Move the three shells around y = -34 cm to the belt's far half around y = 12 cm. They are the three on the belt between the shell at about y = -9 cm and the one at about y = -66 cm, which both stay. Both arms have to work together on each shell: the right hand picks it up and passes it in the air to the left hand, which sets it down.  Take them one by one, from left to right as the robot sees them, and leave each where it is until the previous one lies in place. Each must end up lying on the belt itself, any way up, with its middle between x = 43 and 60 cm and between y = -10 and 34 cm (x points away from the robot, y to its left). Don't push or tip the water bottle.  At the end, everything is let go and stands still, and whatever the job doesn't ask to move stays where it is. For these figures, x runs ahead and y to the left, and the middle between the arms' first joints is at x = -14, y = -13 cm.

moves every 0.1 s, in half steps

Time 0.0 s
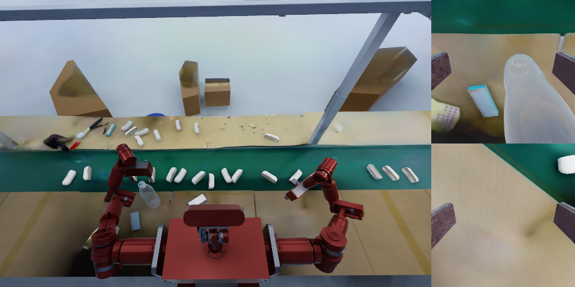C551 R603749362498598521582490556094e643726333 L394747379498600499600502501094e371722347

R483504510501500502468 L502498503
R462510520501502502468 L505494506
R429518539504504505482 L511488512504504499500e477472502
R404524552505504506495 L517484517506508498500e469462505
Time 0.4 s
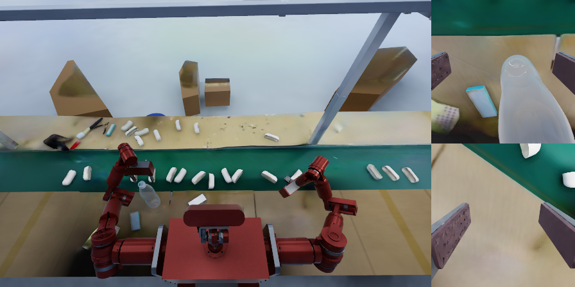C551 R593752368496597524584490553064e636728337 L396746381498600500600502499094e370719348

R395526556507504507500 L520480518506510498500
R395526556509506509500 L525480517508512497500
R395526556510506510500 L527482513509514496500e486474505
R393526558510506510500 L527482510510514497500e480470502
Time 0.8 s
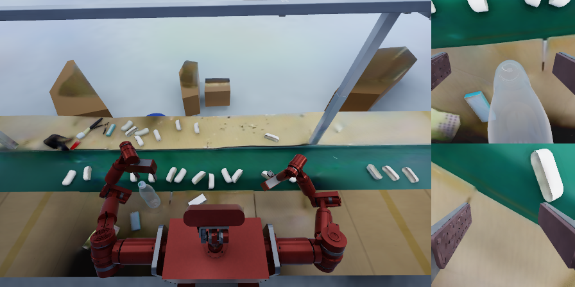C551 R574756379492595530587492549063e624731343 L401743383501600503600500491094e368715349

R392526556510508510500e417528511 L523482508510516497500
R394526555510508510500e412532505 L525484507509518496500
R393528553510508510500 L524484505512518496500
R394528555510508510500 L525484504514520495500e486488498
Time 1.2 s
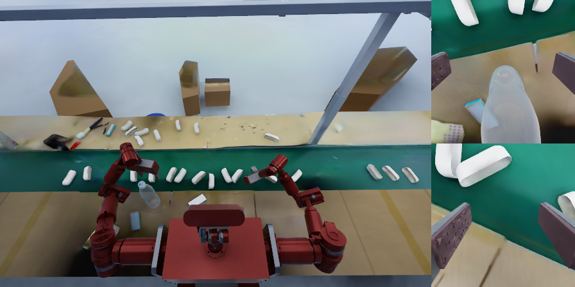C551 R549762394486591539591496541063e606736345 L407740384504599510597498478094e367712350

R394528555510506510500 L525486504514522495500e485488496
R394528555509506509500e416516494 L524486505514524495500
R400530553507506507500e414514491 L524486505514524495500
R404530548505504506500 L522486506512522496500
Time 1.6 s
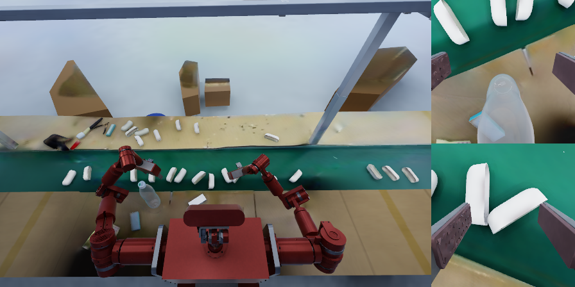C551 R530766405483587545593499537063e592738345 L411738385509598517593498463094e365711349

R432522532 L514488505509516496500
R454514518502500503500 L508492504508510497500
R479508508e476508490 L502494503504504499500
R493504500e483508490 L498496501
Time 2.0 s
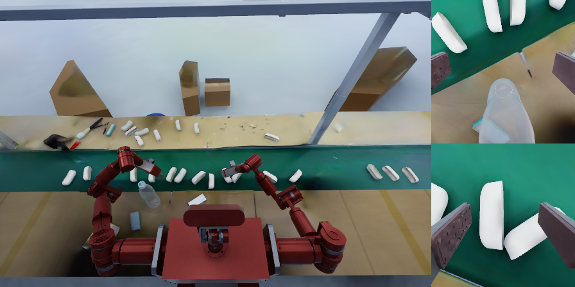C551 R521769410482586547594501535063e584738344 L413736386513597519589497455094e359705348

R498504497
R498504497
R498502497 Le503506500
R498502497 Le506508501
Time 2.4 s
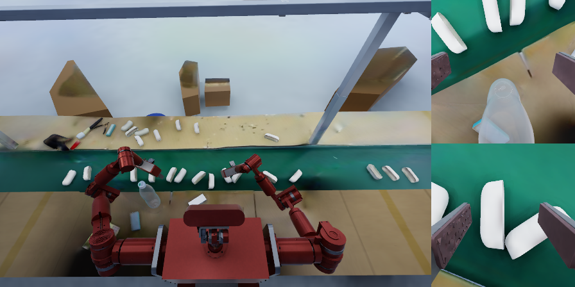C551 R520770410482586547594501535063e583738343 L413736386513597520589497455094e358704347

Le506508501
Le507508503
Le507508503
Le507510503
Le507510503
R492518499495498496485 Le483478493
R482534499488496494485 Le479474491
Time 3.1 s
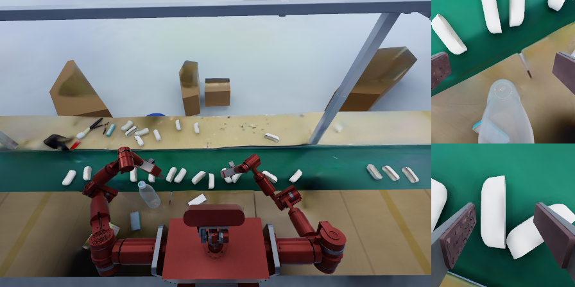C551 R519773410483588544593500536052e581738344 L414736386513597520589498455094e356702347

R476554498479494491494
R476570498473492487500
R483566497484494492500
R490558500
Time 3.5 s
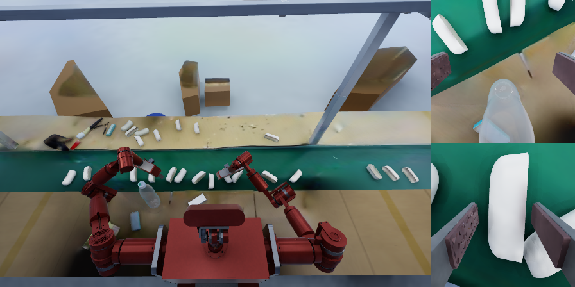C551 R515786409487594532591500540050e575734345 L414736386513597521589498455094e356701346

R494540499e490522480
R499526498e493516483
R499512498
hold
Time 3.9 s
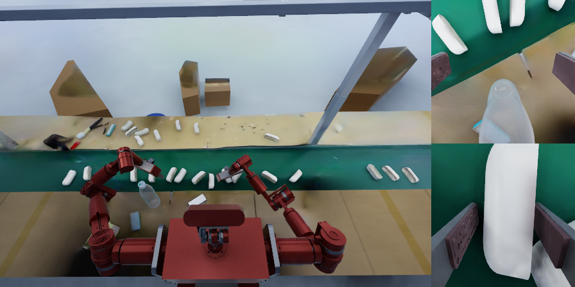C551 R515791409487594531592499540050e574737342 L414736386513597521589498455094e355700346

hold
hold
R501500502500500500460 L516508505506510498482
R504500502500500500460 L532516514509520496482
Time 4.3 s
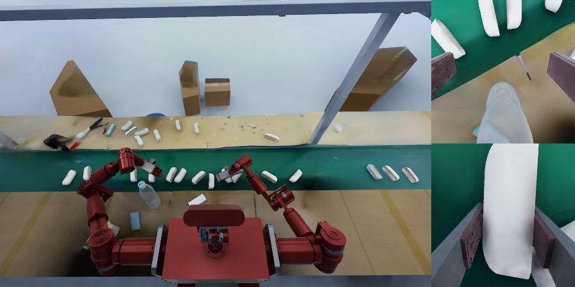C551 R515791409487594531591499540036e574737342 L416737387515596522587498451082e353697345

R503500500501500502465 L549512524518538494492e466444480
R501500502500500500465 L567508528526554491500
R499478498500500500465 L563500529527558490500
R496454498 L560498528527558490500e501544494
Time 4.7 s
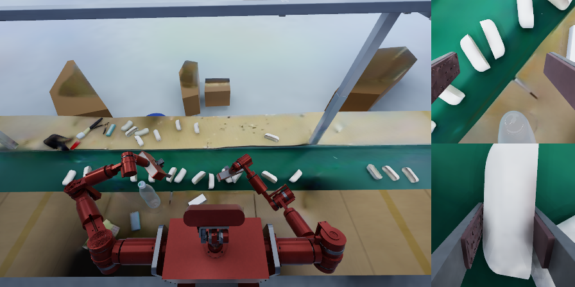C551 R516788409487594531591499541036e574736343 L429738392532590530561505421078e348690342

R483422490509484496490 L558502525526560488500e510574500
R468400479517468493490 L558504522526560488500
R456404477523456491490 L558506522526560488500
R452418478528450487490 L559506519526560488500
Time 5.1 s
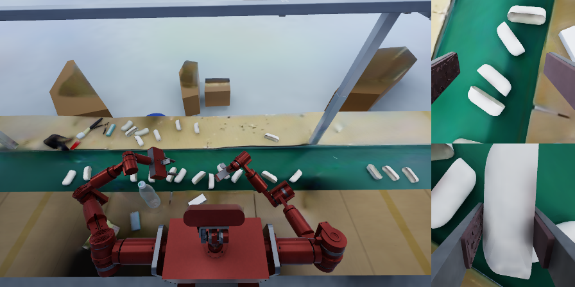C551 R508769405483590540578487561036e573732346 L442739397552581528519520404077e350702342

R445428478529448486490e482492499 L560508518525560490500e527542510
R440436479528446487490e478494496 L563512519525560490500e539542519
R428442483529448489490 L572520517523558488500
R419446487529448489490 L575528518523556488500
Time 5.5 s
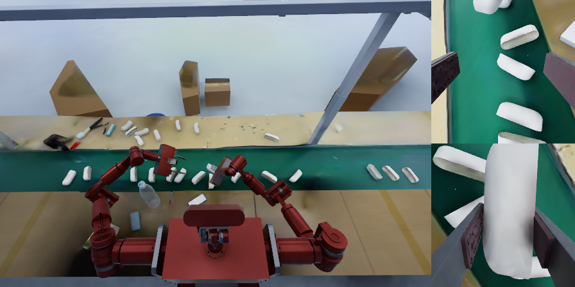C551 R494756401473582550546465582036e568729346 L455742401568572515478539410077e358709345

R407458498523456491490 L572536514514536492500
R400470508519466491490 L568542512506516495500
R423484509509482496490e442480485 L549532506504506499500
R450494509e450490479 L530522503
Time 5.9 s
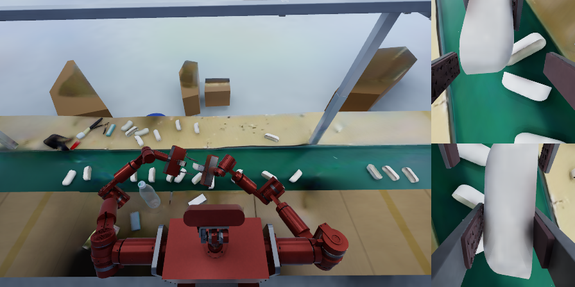C551 R476751402466578553527454585036e559723346 L467750403572569510469544416077e367715349

R476500505 L512510503
R493498500 L504502502
hold
hold
hold
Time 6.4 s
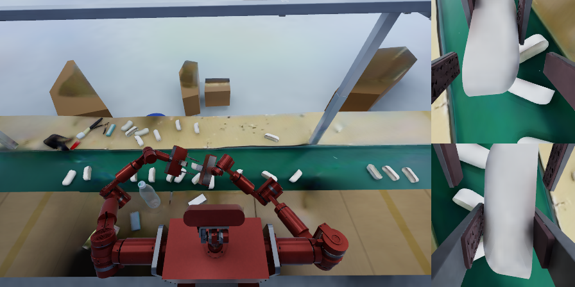C551 R475751403467578552527455585036e557723344 L468750404572569510469544416077e369715350

L502500503500500500460
L505498506500500500460
L504498505500500500460
L501498502500500500460
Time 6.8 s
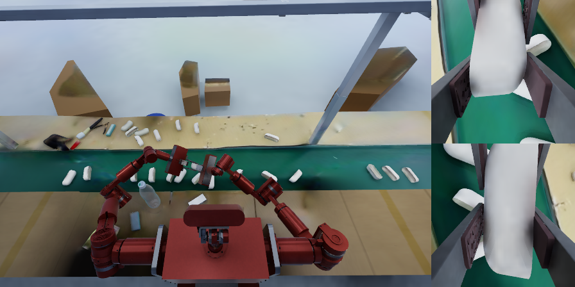C551 R475751403467578552527455585036e557723344 L469750405572569510469544416037e369715350

L500500500500500500464
L498500501500500500465
R500500500500500500527 L500500500500500500465
R500500500500500500527
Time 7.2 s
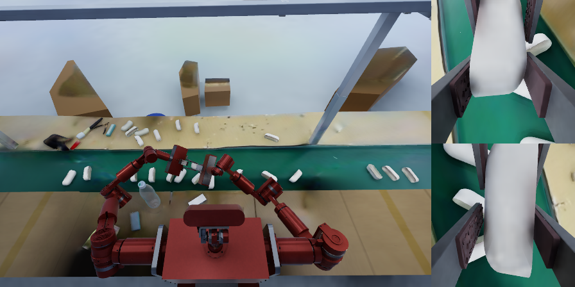C551 R475751403467578552527455585050e557723344 L469750405572569510469544416036e369715350

R521482488500500500522 L479498508
R540464473 L457496516
R583486482e548542498 L424504535496492498490
R619516493e579568492 L398510547495486496490
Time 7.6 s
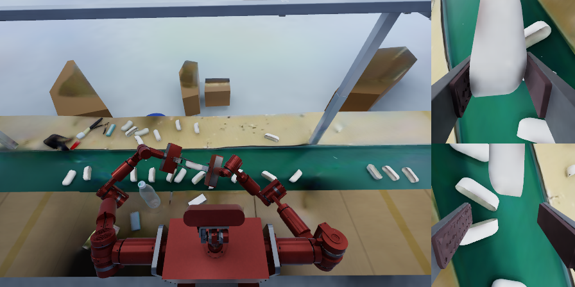C551 R487747399466578553527454585062e564728344 L457750410572568511472543414036e364714348

R626546510498510501500 L393516550491468491490
R612556518500514503500 L399518548486454488490
R581548516497538510500 L405526547483450487490
R553534511495560516500 L411526545485446486490e464532450
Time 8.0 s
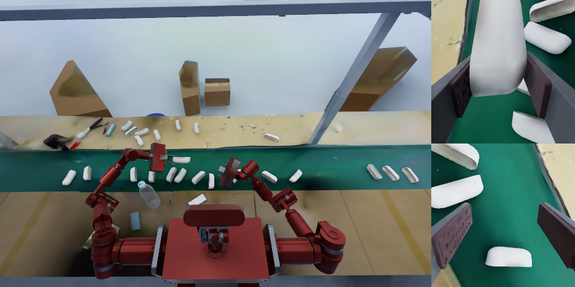C551 R508756403474577558548458577062e576739341 L436754421571564529506535406036e354717339

R534522505494564519500 L416526541485446486490e468534449
R531520505494564519500 L418530540483446487490
R526520506495564516500 L419530539483444487490
R526518506495564516500 L421532538485444486490
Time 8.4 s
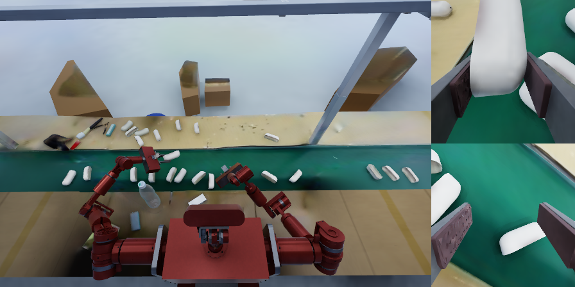C551 R515760404493577563584470546062e569742335 L419760429561562549548520415036e349722330

R524516502494564519500 L421538538485446486490
R524518502494566519500e467482502 L419542539483446487490
R525518504493566517500e470474510 L419548542485448489490
R527514507495564516500 L417552543486450488490
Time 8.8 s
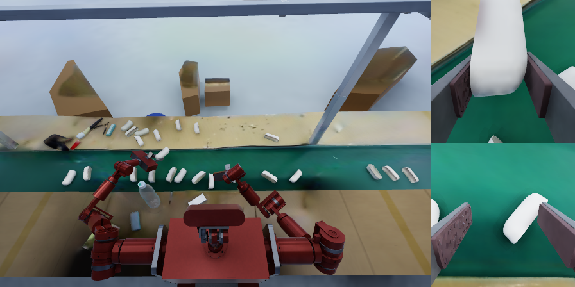C551 R520764405513581558599485500062e561738335 L402769438544564563579505439036e348726326

R526516506496564518500 L421566540490462490490
R525518504496564518500 L425576537493474493490
R530520503495562516500e486466522 L447574526495486496490
R531520505495558516500 L470566517e527520510
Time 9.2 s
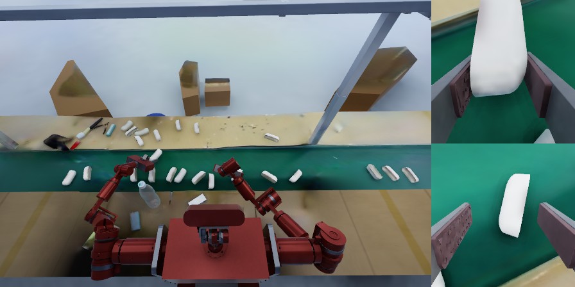C551 R527769406526585545589497454062e556733336 L388785444536566566588500453036e352731326

R525514504495540511500 L487546509e521518505
R518510501497524507500 L498530504
R508506501498512504500 L500512500
hold
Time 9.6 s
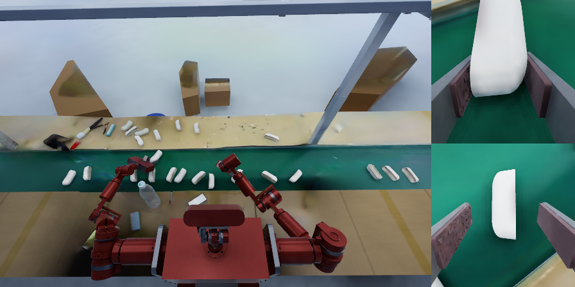C551 R530771406529587539580500440062e556730338 L387790446536565567588499453036e355733327

hold
hold
hold
R502516503502498499500 L500500500500500500527
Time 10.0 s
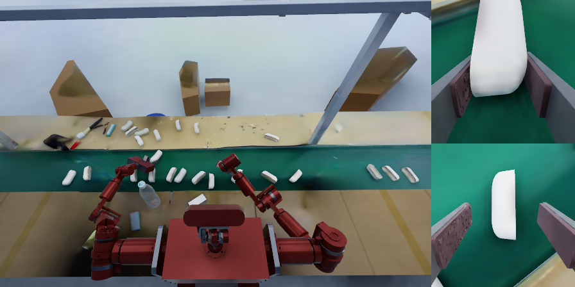C551 R530771406529587539580500440062e556731338 L387790446536565567588499453039e355733327

R505534506502496499500 L500500500500500500527
R505558506502492499500 L499484498500500500520
R505572506503490500500 L498466497
R504568502 L493440487
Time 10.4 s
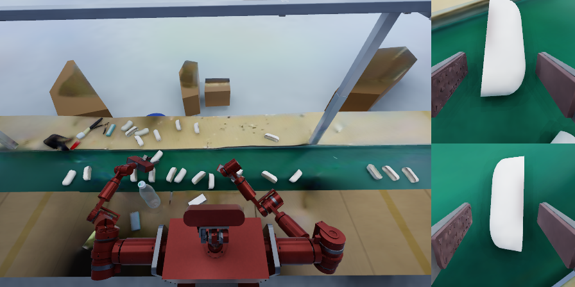C551 R531783408527586542583501445062e559736335 L387785444536565566588498453062e353731326

R503556500e516514498 L488418479
R500536500e514504505 L487432482
R503522500 L491456487
R500510500 L495478494
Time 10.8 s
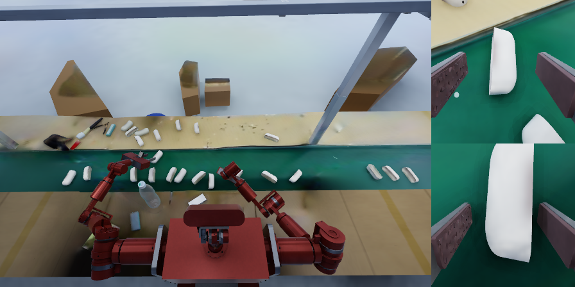C551 R530789408527586543584501445062e561738335 L385773442536565567588499453062e347727324

L496494498
hold
hold
R502504499500502500460 L515490494503506500514
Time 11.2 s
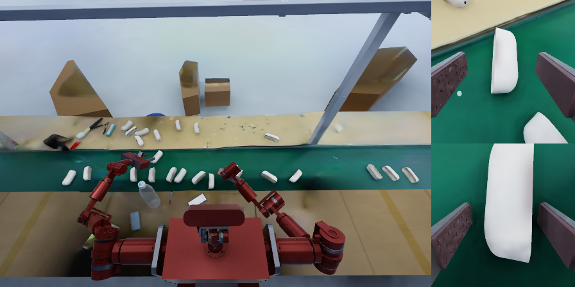C551 R530790408527587542583501445055e561738335 L385772441536565567588499453067e346726323

R503506498500500500460 L528482487504512502514
R503504498500500500460 L547468473505524504505
R503502500500500500466 L565456463507534507500
R496478498500500500466 L568456461509538509500
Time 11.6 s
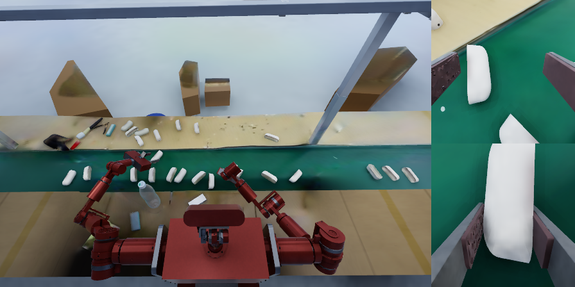C551 R531790408527586542583501445035e561739335 L396765435547564561577505436076e344724323

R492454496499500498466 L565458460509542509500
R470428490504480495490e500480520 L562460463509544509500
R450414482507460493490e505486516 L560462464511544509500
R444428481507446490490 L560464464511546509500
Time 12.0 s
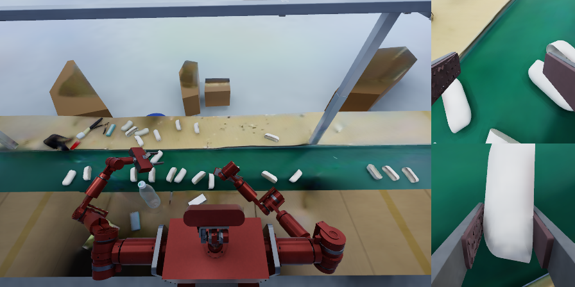C551 R523775405521584550593498463035e562736337 L409757427561563548551516415076e344719326

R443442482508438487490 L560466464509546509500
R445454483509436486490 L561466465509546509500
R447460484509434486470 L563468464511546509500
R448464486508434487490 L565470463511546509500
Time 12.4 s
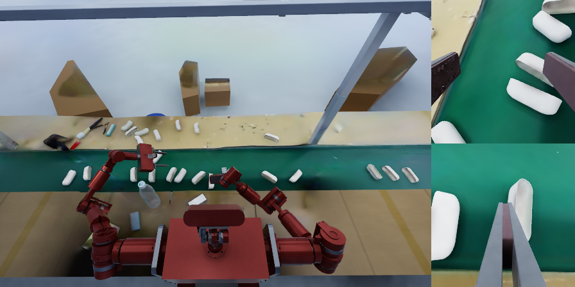C551 R511765401503579561599489510000e565737339 L422750419570565530517525405076e348716333

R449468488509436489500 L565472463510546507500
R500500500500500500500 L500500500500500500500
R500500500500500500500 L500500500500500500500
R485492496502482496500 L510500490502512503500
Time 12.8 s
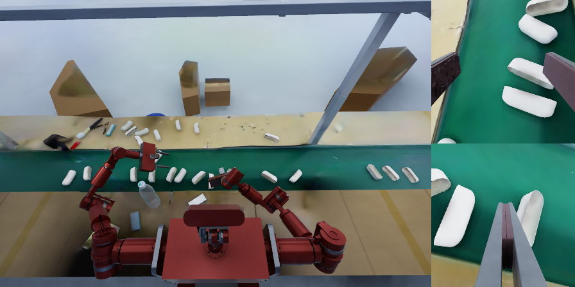C551 R507763400494578562595486527000e568737340 L427749416572566523506528404076e350715336

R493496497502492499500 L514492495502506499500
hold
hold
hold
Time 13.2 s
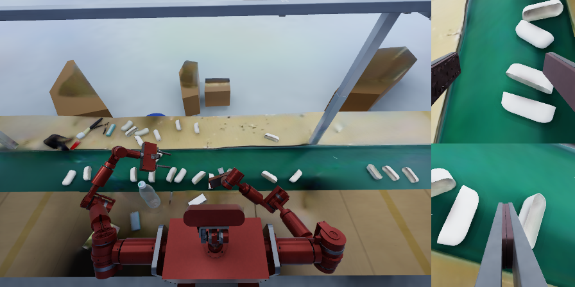C551 R507763400494578563595485528000e568737340 L428748416572565522504528404076e351714337

hold
R516506505495512504540
R533512508489522508540
R547522510481540514540
R554534513474554519530
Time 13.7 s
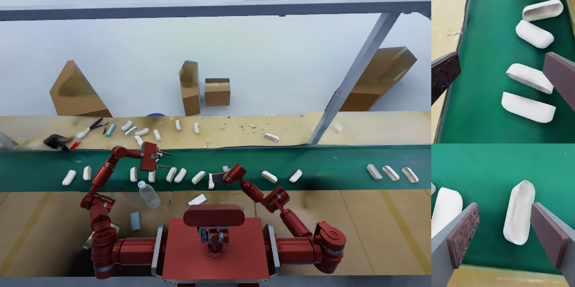C551 R515766402501584555600495507054e568737340 L428748416572565522504528404076e351714337

R543530508481540514514
R531520505489524508500
R515510504494512505500
R503504500
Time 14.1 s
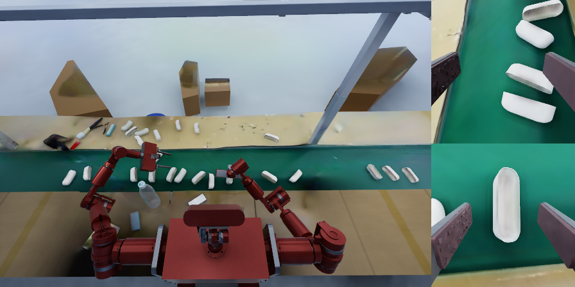C551 R520770403504588547600501491062e568737340 L428748416572565522504528404076e351714337

hold
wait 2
R501516502499500498508
R504534505499500498508
R502558506
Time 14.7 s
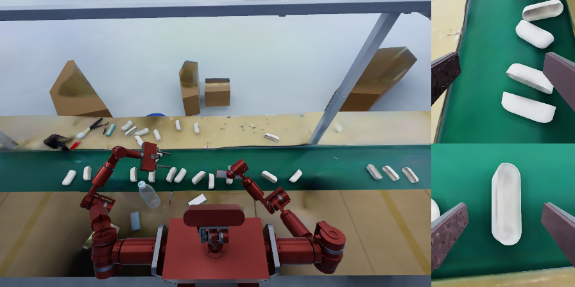C551 R520775404504588547600500491070e569738339 L428748416572565522504528404076e351714337

R504576505
R503570500
R502558499
R500538500
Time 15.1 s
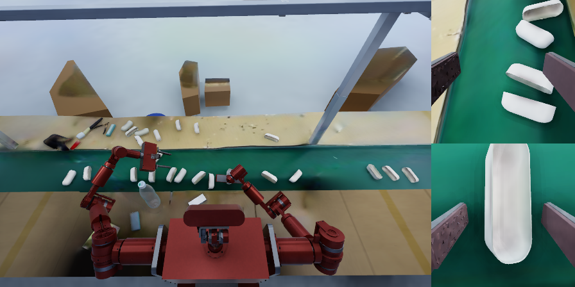C551 R520788404504588547600500491070e570743335 L428748416572565522504528404076e351714337

R500524500
R500510500
Re507498507
Re506496508
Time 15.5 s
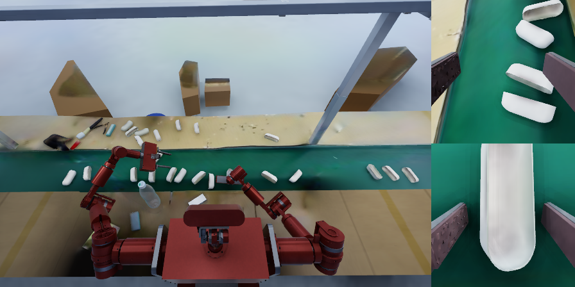C551 R521790404504588547600500491070e571744334 L428748416572565522504528404076e351714337

hold
hold
hold
R500500500500500500460 L508498497501502502500
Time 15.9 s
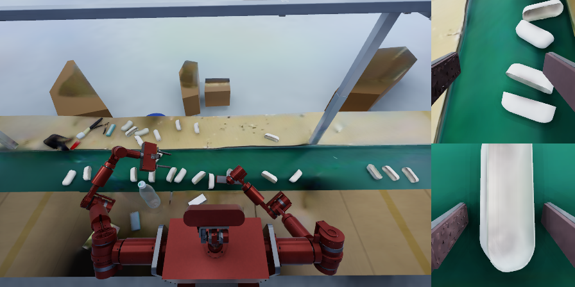C551 R521790404504588547600500491062e571744335 L428748416572565522504528404076e351714337

R500500500500500500460 L513498493
R500500500500500500460 L522494486498504501500
R500500500500500500460 L529490482498508501500
R496476498500500500460 L529484479501510502500
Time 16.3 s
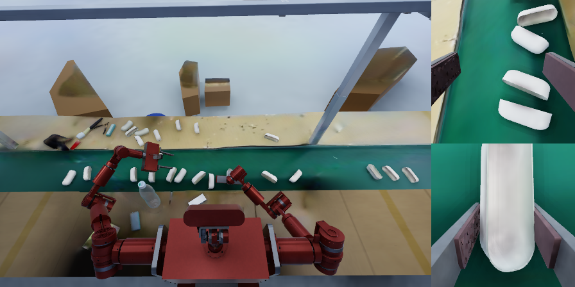C551 R521790404505588547600500490042e571743335 L432747413572566520500528404076e352714339

R493450497500500500460 L530482476500510503500
R474422492505478496490 L531484478500510503500
R455404483508456494490 L530482480500510503500
R447416482511442492490 L530486480500512503500
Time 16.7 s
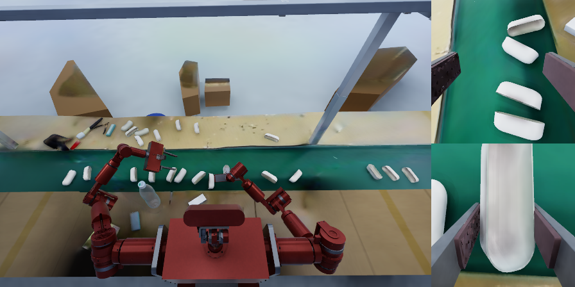C551 R514773402497586550599496512042e571739339 L439743408572568514493528404076e354712341

R445432483513434491490 L532486479501512504500
R443444482511434492490 L535490480501512504500
R439450485511434492490 L536494481500512503500
R437456489513432491490 L537500483500512503500
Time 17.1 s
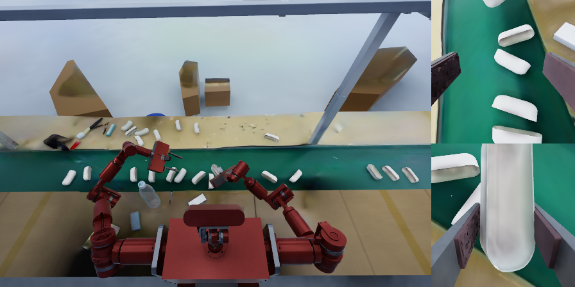C551 R501762398477583551580487558042e573735344 L446741404572569507483527405076e358711345

R436458490513432491490 L535504484500512503500
R427462491513434491490e487478512 L537508486500510503500
R419466494513434491490e473476507 L539512489500510503500
R408472500510444493490 L536518491501508502500
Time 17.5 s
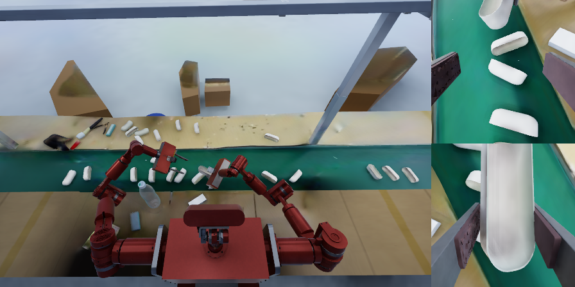C551 R485754397459581543542475587042e570729347 L454743401571571502476527407076e364711348

R400474508508454494490 L534520493501508502500
R420482509503476498490 L534524495e529520509
R446492507e448482486 L532524497e529522506
R472496503e465500483 L525522497
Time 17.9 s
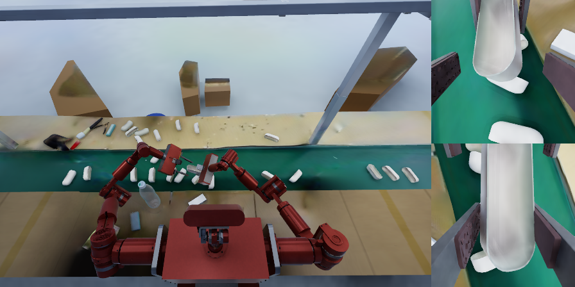C551 R471751398455580538528472592042e561722347 L460748400570571500473527408076e368715350

R492498499 L522520499
L514514499
L509508499
L504504499
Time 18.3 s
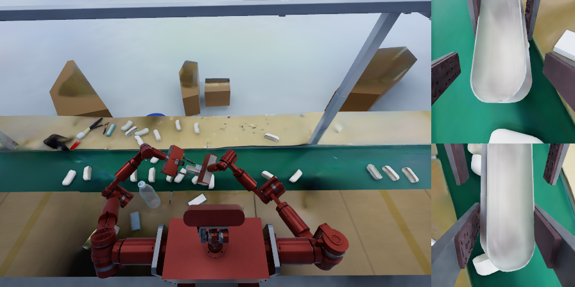C551 R470751398454580538528472592042e559722346 L463750400570571500472527408076e370716350

Re494506492
Re494506492
hold
hold
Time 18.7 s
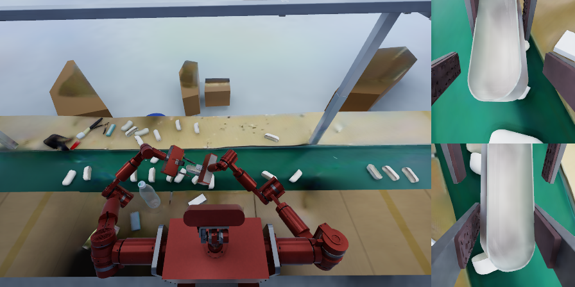C551 R471752399455581538528472592042e559723345 L463750400570571500472527408076e370716350

hold
hold
L500500500500500500460
L500502500500500500460
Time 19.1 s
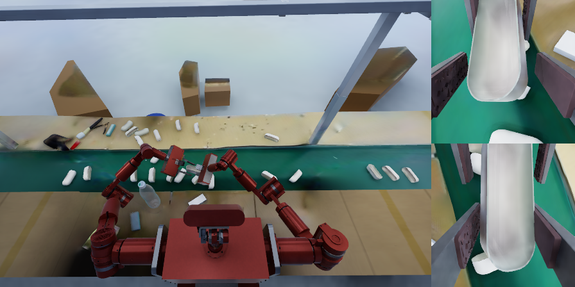C551 R471752399455581538528472592042e559723345 L463750400570571500473527408052e370716350

L500500500500500500460
L500500500500500500460
L500500500500500500460
L500500500500500500460
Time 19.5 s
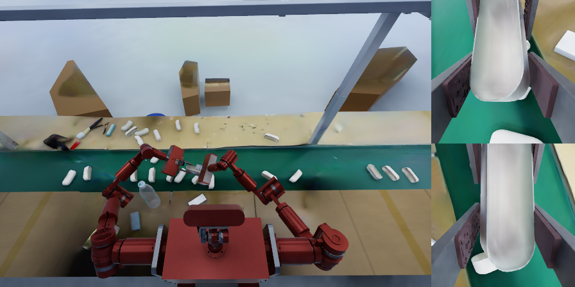C551 R471752399455581538527472592042e559723345 L463750400570571500473528408042e370716350

R500500500500500500521 L500500500500500500460
R500500500500500500521
R526484491500500500517 L481498509
R550468484 L463498517
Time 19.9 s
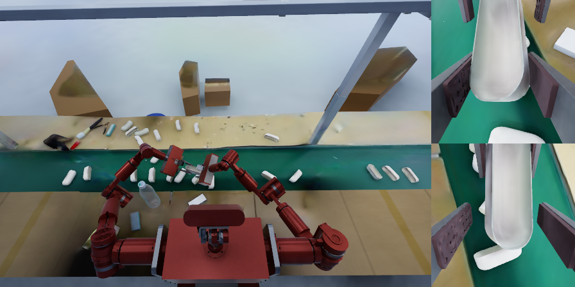C551 R472750397454580538527472592062e560724346 L462751401570572500472527408042e370716350

R593476489 L435504540497490500490
R629488493498502501500e576546502 L415510557495480496490
R642506501496508501500e583554492 L414516562494464495490
R641516504494512502500 L424520562490454493490
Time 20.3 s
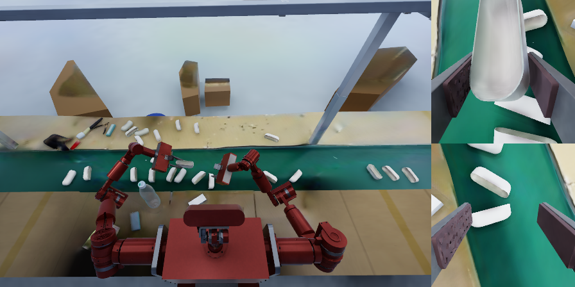C551 R499747396455581538531474591062e577732346 L445753413571570511492523403042e363716346

R639522508491512504500 L432526559490450493490
R640526509491514504500 L438528557490446493490
R639530511491516504500 L443530554489446491490e483536466
R636532510489516505500 L444534553489446491490e489536468
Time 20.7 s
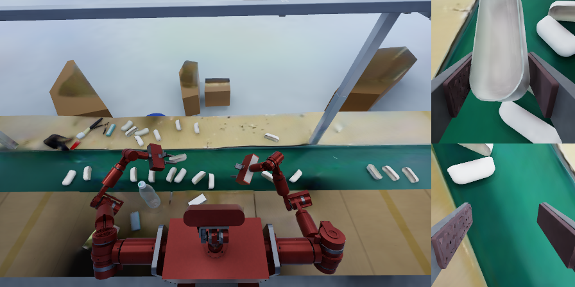C551 R528752398456582537541482589062e596740342 L432759425566567533533513406042e358722339

R637534512489516505500e579530462 L446540552490446493490
R637536512489516505500e578526461 L446542552490446493490
R634538511489516505500 L447548553490448493490
R634538511489516505500 L447556553490450493490
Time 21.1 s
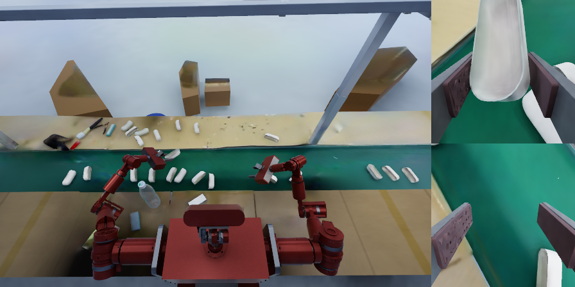C551 R557760400457583536552490585062e613745334 L420768437553568552567504426042e358728335

R636538510489516505500 L453568551491458494490
R634538511491514504500 L455578547494468495490
R629536510492512503500 L469574532496484498490
R622534508492510503500 L484566519
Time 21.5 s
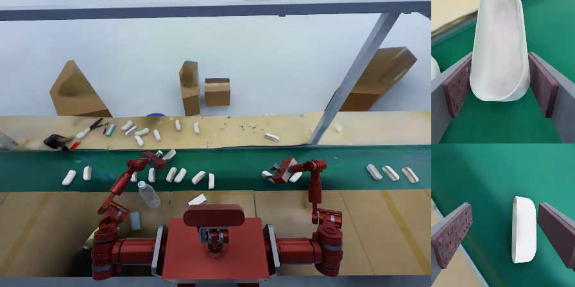C551 R584767402457584534560498580062e627746326 L412784445544569558580499440042e363733335

R588524505496506501500 L494546509
R554514503498504501500 L500528503
R523506501 L501512502
R507502500
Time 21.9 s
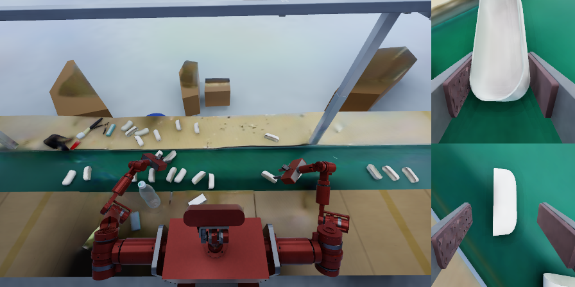C551 R595770403458584534563500578062e632745323 L412789446544569558580499440042e365734335

hold
hold
hold
R492516506 L500498500500500500521
R487532512502500503500 L500498500500500500521
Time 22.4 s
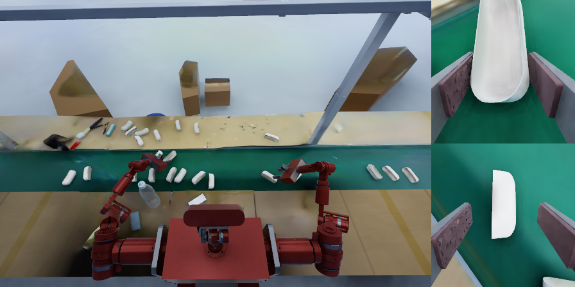C551 R594772404457583535562499578062e631746322 L412789446544569558580499440054e365734335

R484554512505502506500 L499484498500500500517
R482572513506502508500 L498468497
R487568507 L490438490
R494556502 L484416482
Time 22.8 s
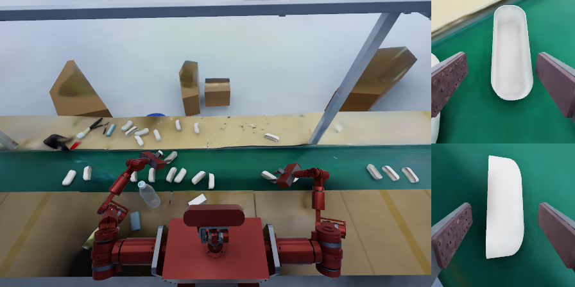C551 R591785406454581538563499578062e629750316 L411780444544569558580498440062e362732334

R497538500 L485430483
R499524498 L489454488
R500510500 L494478495
L499494498
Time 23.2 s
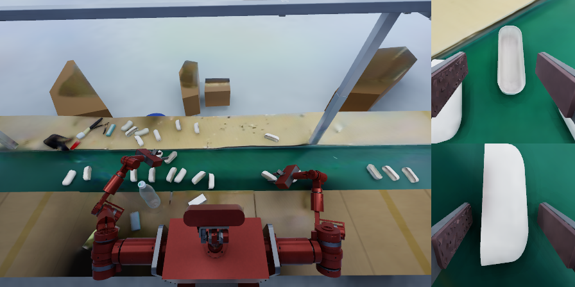C551 R591789406454580538563499578062e628752315 L409772443544569558580499440062e358729333

hold
hold
R500504500500500500460 L508492494503504500514
R500508500500500500460 L516484488503508500514
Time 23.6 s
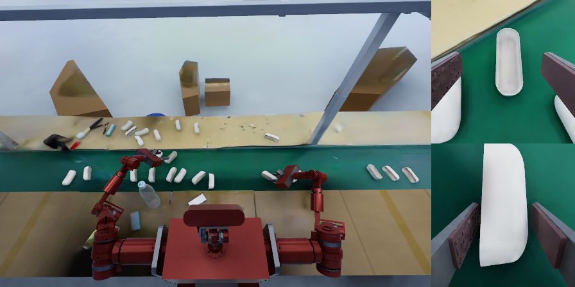C551 R591789407454580538563499578041e628752315 L410770442545568558579500439074e357729333

R500506500500500500460 L527472476506518501505
R500502500500500500466 L534462465511526502500
R492480499500500500466 L535462463511530502500
R480460497500500500466 L533468464511532502500
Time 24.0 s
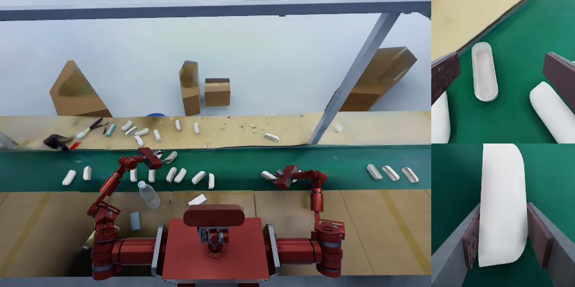C551 R590788406454581538563500578035e627752316 L417763435555565553565506425076e354727332

R441442493 L531468465513532501500
R405430492502498499490 L530468466513532501500
R385436492506492495490 L530470466511534502500
R381444493511490495490 L531472468511534502500
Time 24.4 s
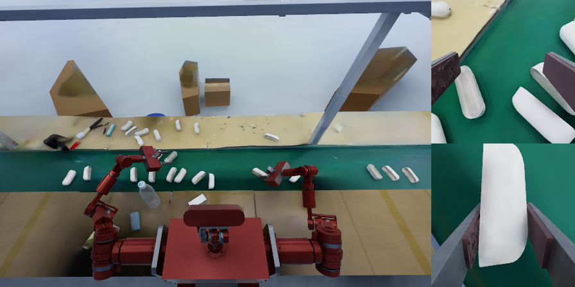C551 R570775404455580539561496579035e619751322 L424757427567561543544515411076e352724332

R377452490513488493490 L531474468514534502500
R375456492514486492490 L531474468514534502500
R373460491514484492490 L533476467511534502500
R373462491514484492490 L534476468511534502500
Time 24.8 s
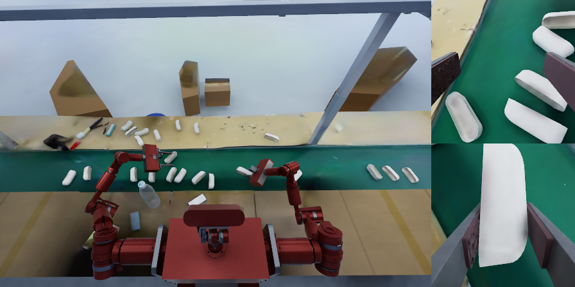C551 R543766403455579542552485584035e606750329 L430752420575558531520524405076e353722335

R372466494517484493490 L536478469511534502500
R372466494519482491490e436478534 L540478466513534501500
R372468494516482491490e433472537 L543482467513534501500
R372468497516484491490 L545484467511534502500
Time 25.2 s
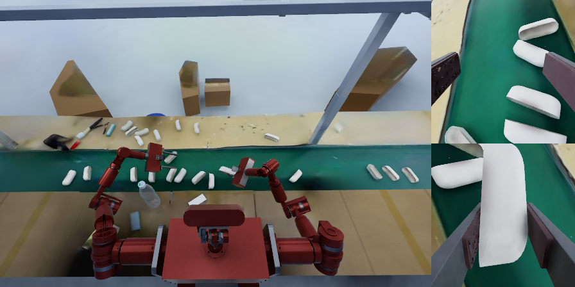C551 R517759401455577546540471587035e591746336 L439748414581557516495534406076e357721339

R369470496517486493490 L553490467511532502500
R367472498515486494490 L558494468511530502500
R367474500513486493490 L563506471508522501500
R368474502511488495490 L566514479506514501500e539522513
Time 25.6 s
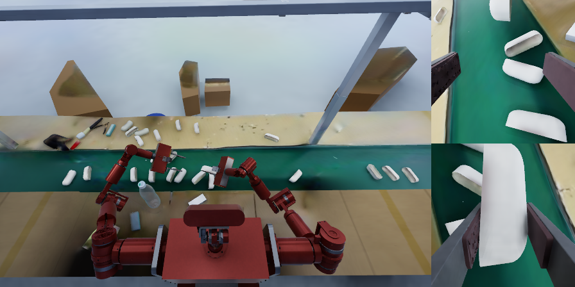C551 R492755402454575548530462587035e575739340 L449747408582557505479539411076e363720344

R376476506508492497490 L557520486503506500500e537526507
R380480508 L547522493
R414486508 L530518498
R445492506 L519512499
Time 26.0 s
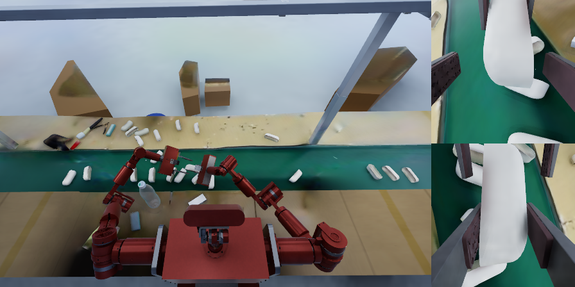C551 R468751403453574549526459587035e558728341 L459751406582557504476540412076e369725345

R476496505 L507506500
R494498502
hold
hold
hold
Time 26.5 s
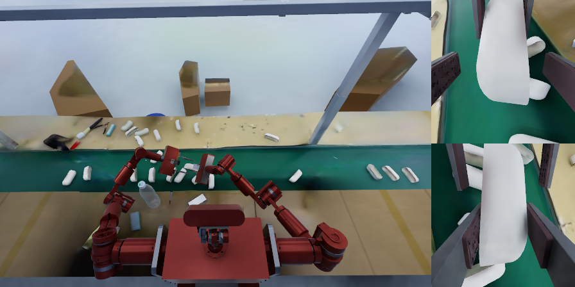C551 R466751404454574549527459587035e556727341 L460752406582557504476541412076e369725345

L502500499500500500460
L502500499500500500460
L500500500500500500460
L500500500500500500460
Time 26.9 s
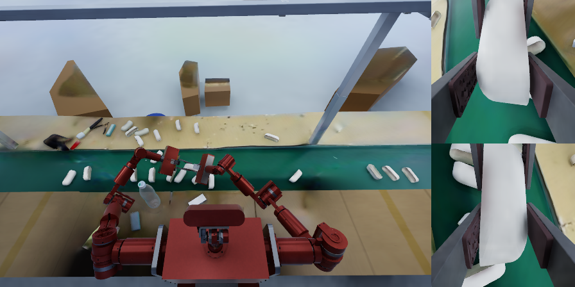C551 R466751404454574549527459587035e556727341 L460752406582557504476540412037e369725345

L500500500500500500464
L500500500500500500464
R500498500500500500528 L500500500500500500464
R502498499500500500528
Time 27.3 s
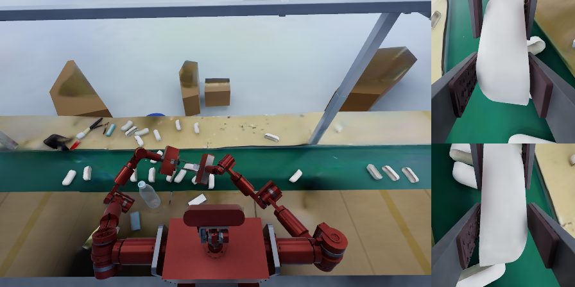C551 R466751404454574549527459587040e556727341 L460752406582557504476540412037e369725345

R515482487500500500522 L489498505
R527466476 L477498509
R551452461 L455504530496494501490
R572442450 L438510547493488500490
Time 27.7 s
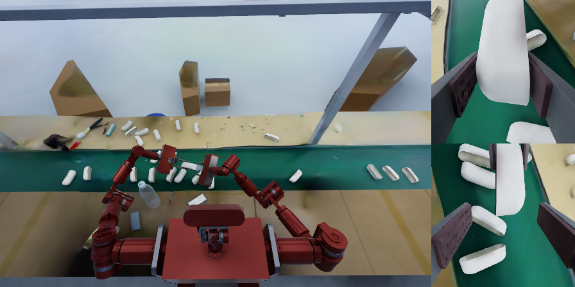C551 R474743397453573549526459587062e560728343 L453753410582557505478539410037e369724345

R573450454 L440522563484472499490
R567460459 L447534570476458498490
R547474473 L458546568472452498490
R528484484 L467552563472450498490
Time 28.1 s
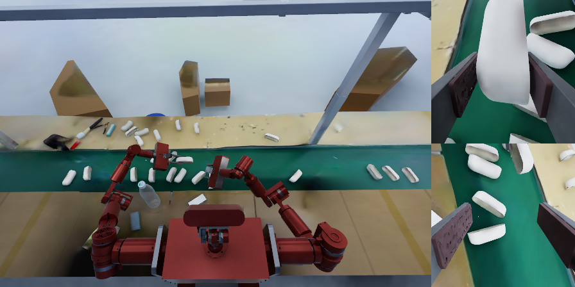C551 R485735389453573549527459587062e565729344 L443760425579558520508522403037e368723345

R511492492 L473560559473450497490
R503498498 L477568554474452499490
L481580546474456499490
Re490504493 L485586541477460499490
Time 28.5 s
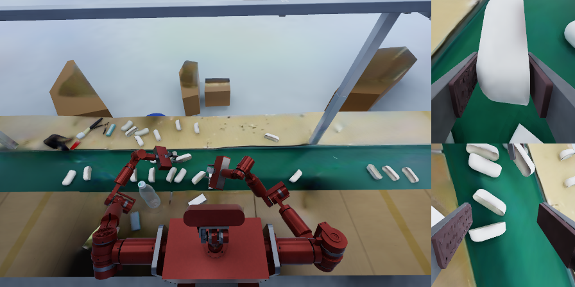C551 R487734389453573549527459587062e565729344 L438775436570563534542503409037e371727344

Re489504491 L492582526487478499490e540524503
L496572515496494501490e542518507
L502548506
L504528502
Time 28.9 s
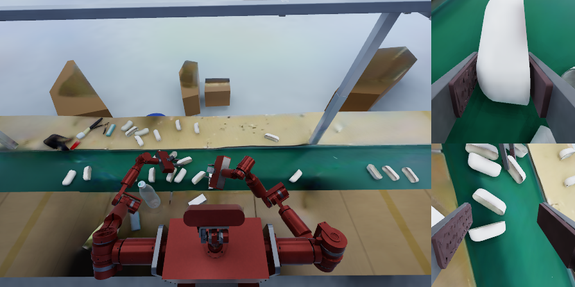C551 R487735389453574549527459587062e564730344 L437789438567565535548498412037e377730345

L501512502
hold
hold
hold
L500500500500500500526
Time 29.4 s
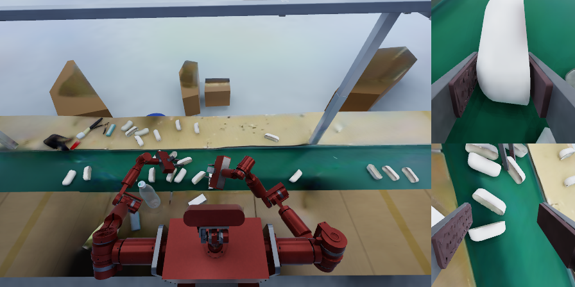C551 R487735389453574549527459587062e564730344 L437790439567565536548499412040e378730345

L500498500500500500526
L499482498500500500520
L496468498
L485440493
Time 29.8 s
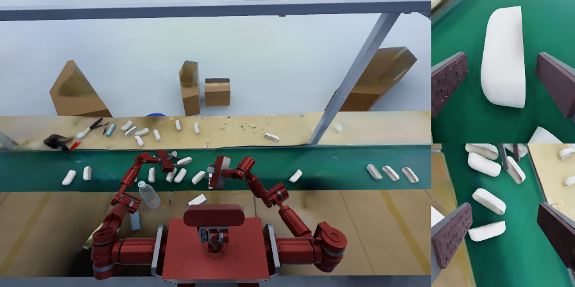C551 R487735389453574549527459587062e564730344 L437784438567565536548498412062e376730344

L476418488
L479434491
L485456493
L492478496
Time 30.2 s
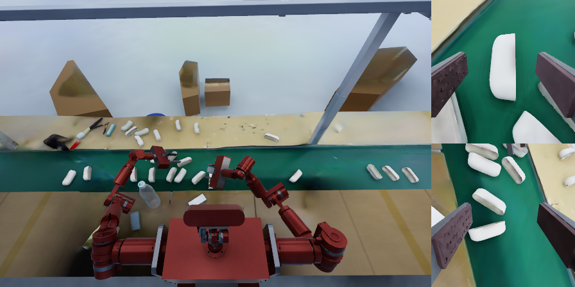C551 R487735389453574549527459587062e564730344 L433772437567565536548499412062e370727343

L497494500
hold
hold
hold
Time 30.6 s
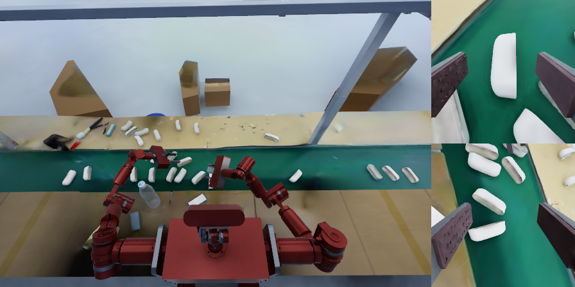C551 R487735389453574549527459587062e564730344 L433772437567565536548499412062e369727343

hold
hold
hold
hold
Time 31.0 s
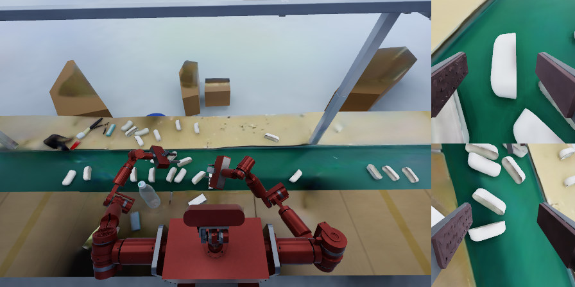C551 R487735389453574549527459587062e564730344 L433772437567565536548499412062e369727343

hold
hold
hold
hold
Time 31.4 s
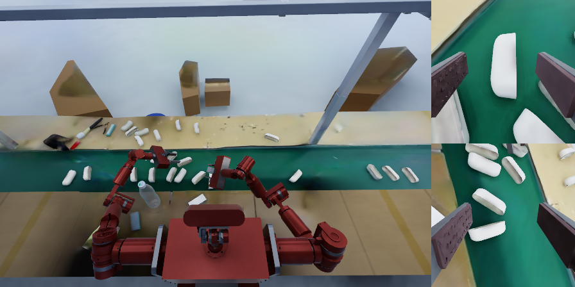C551 R487735389453574549527459587062e564730344 L433772437567565536548499412062e369727343

done
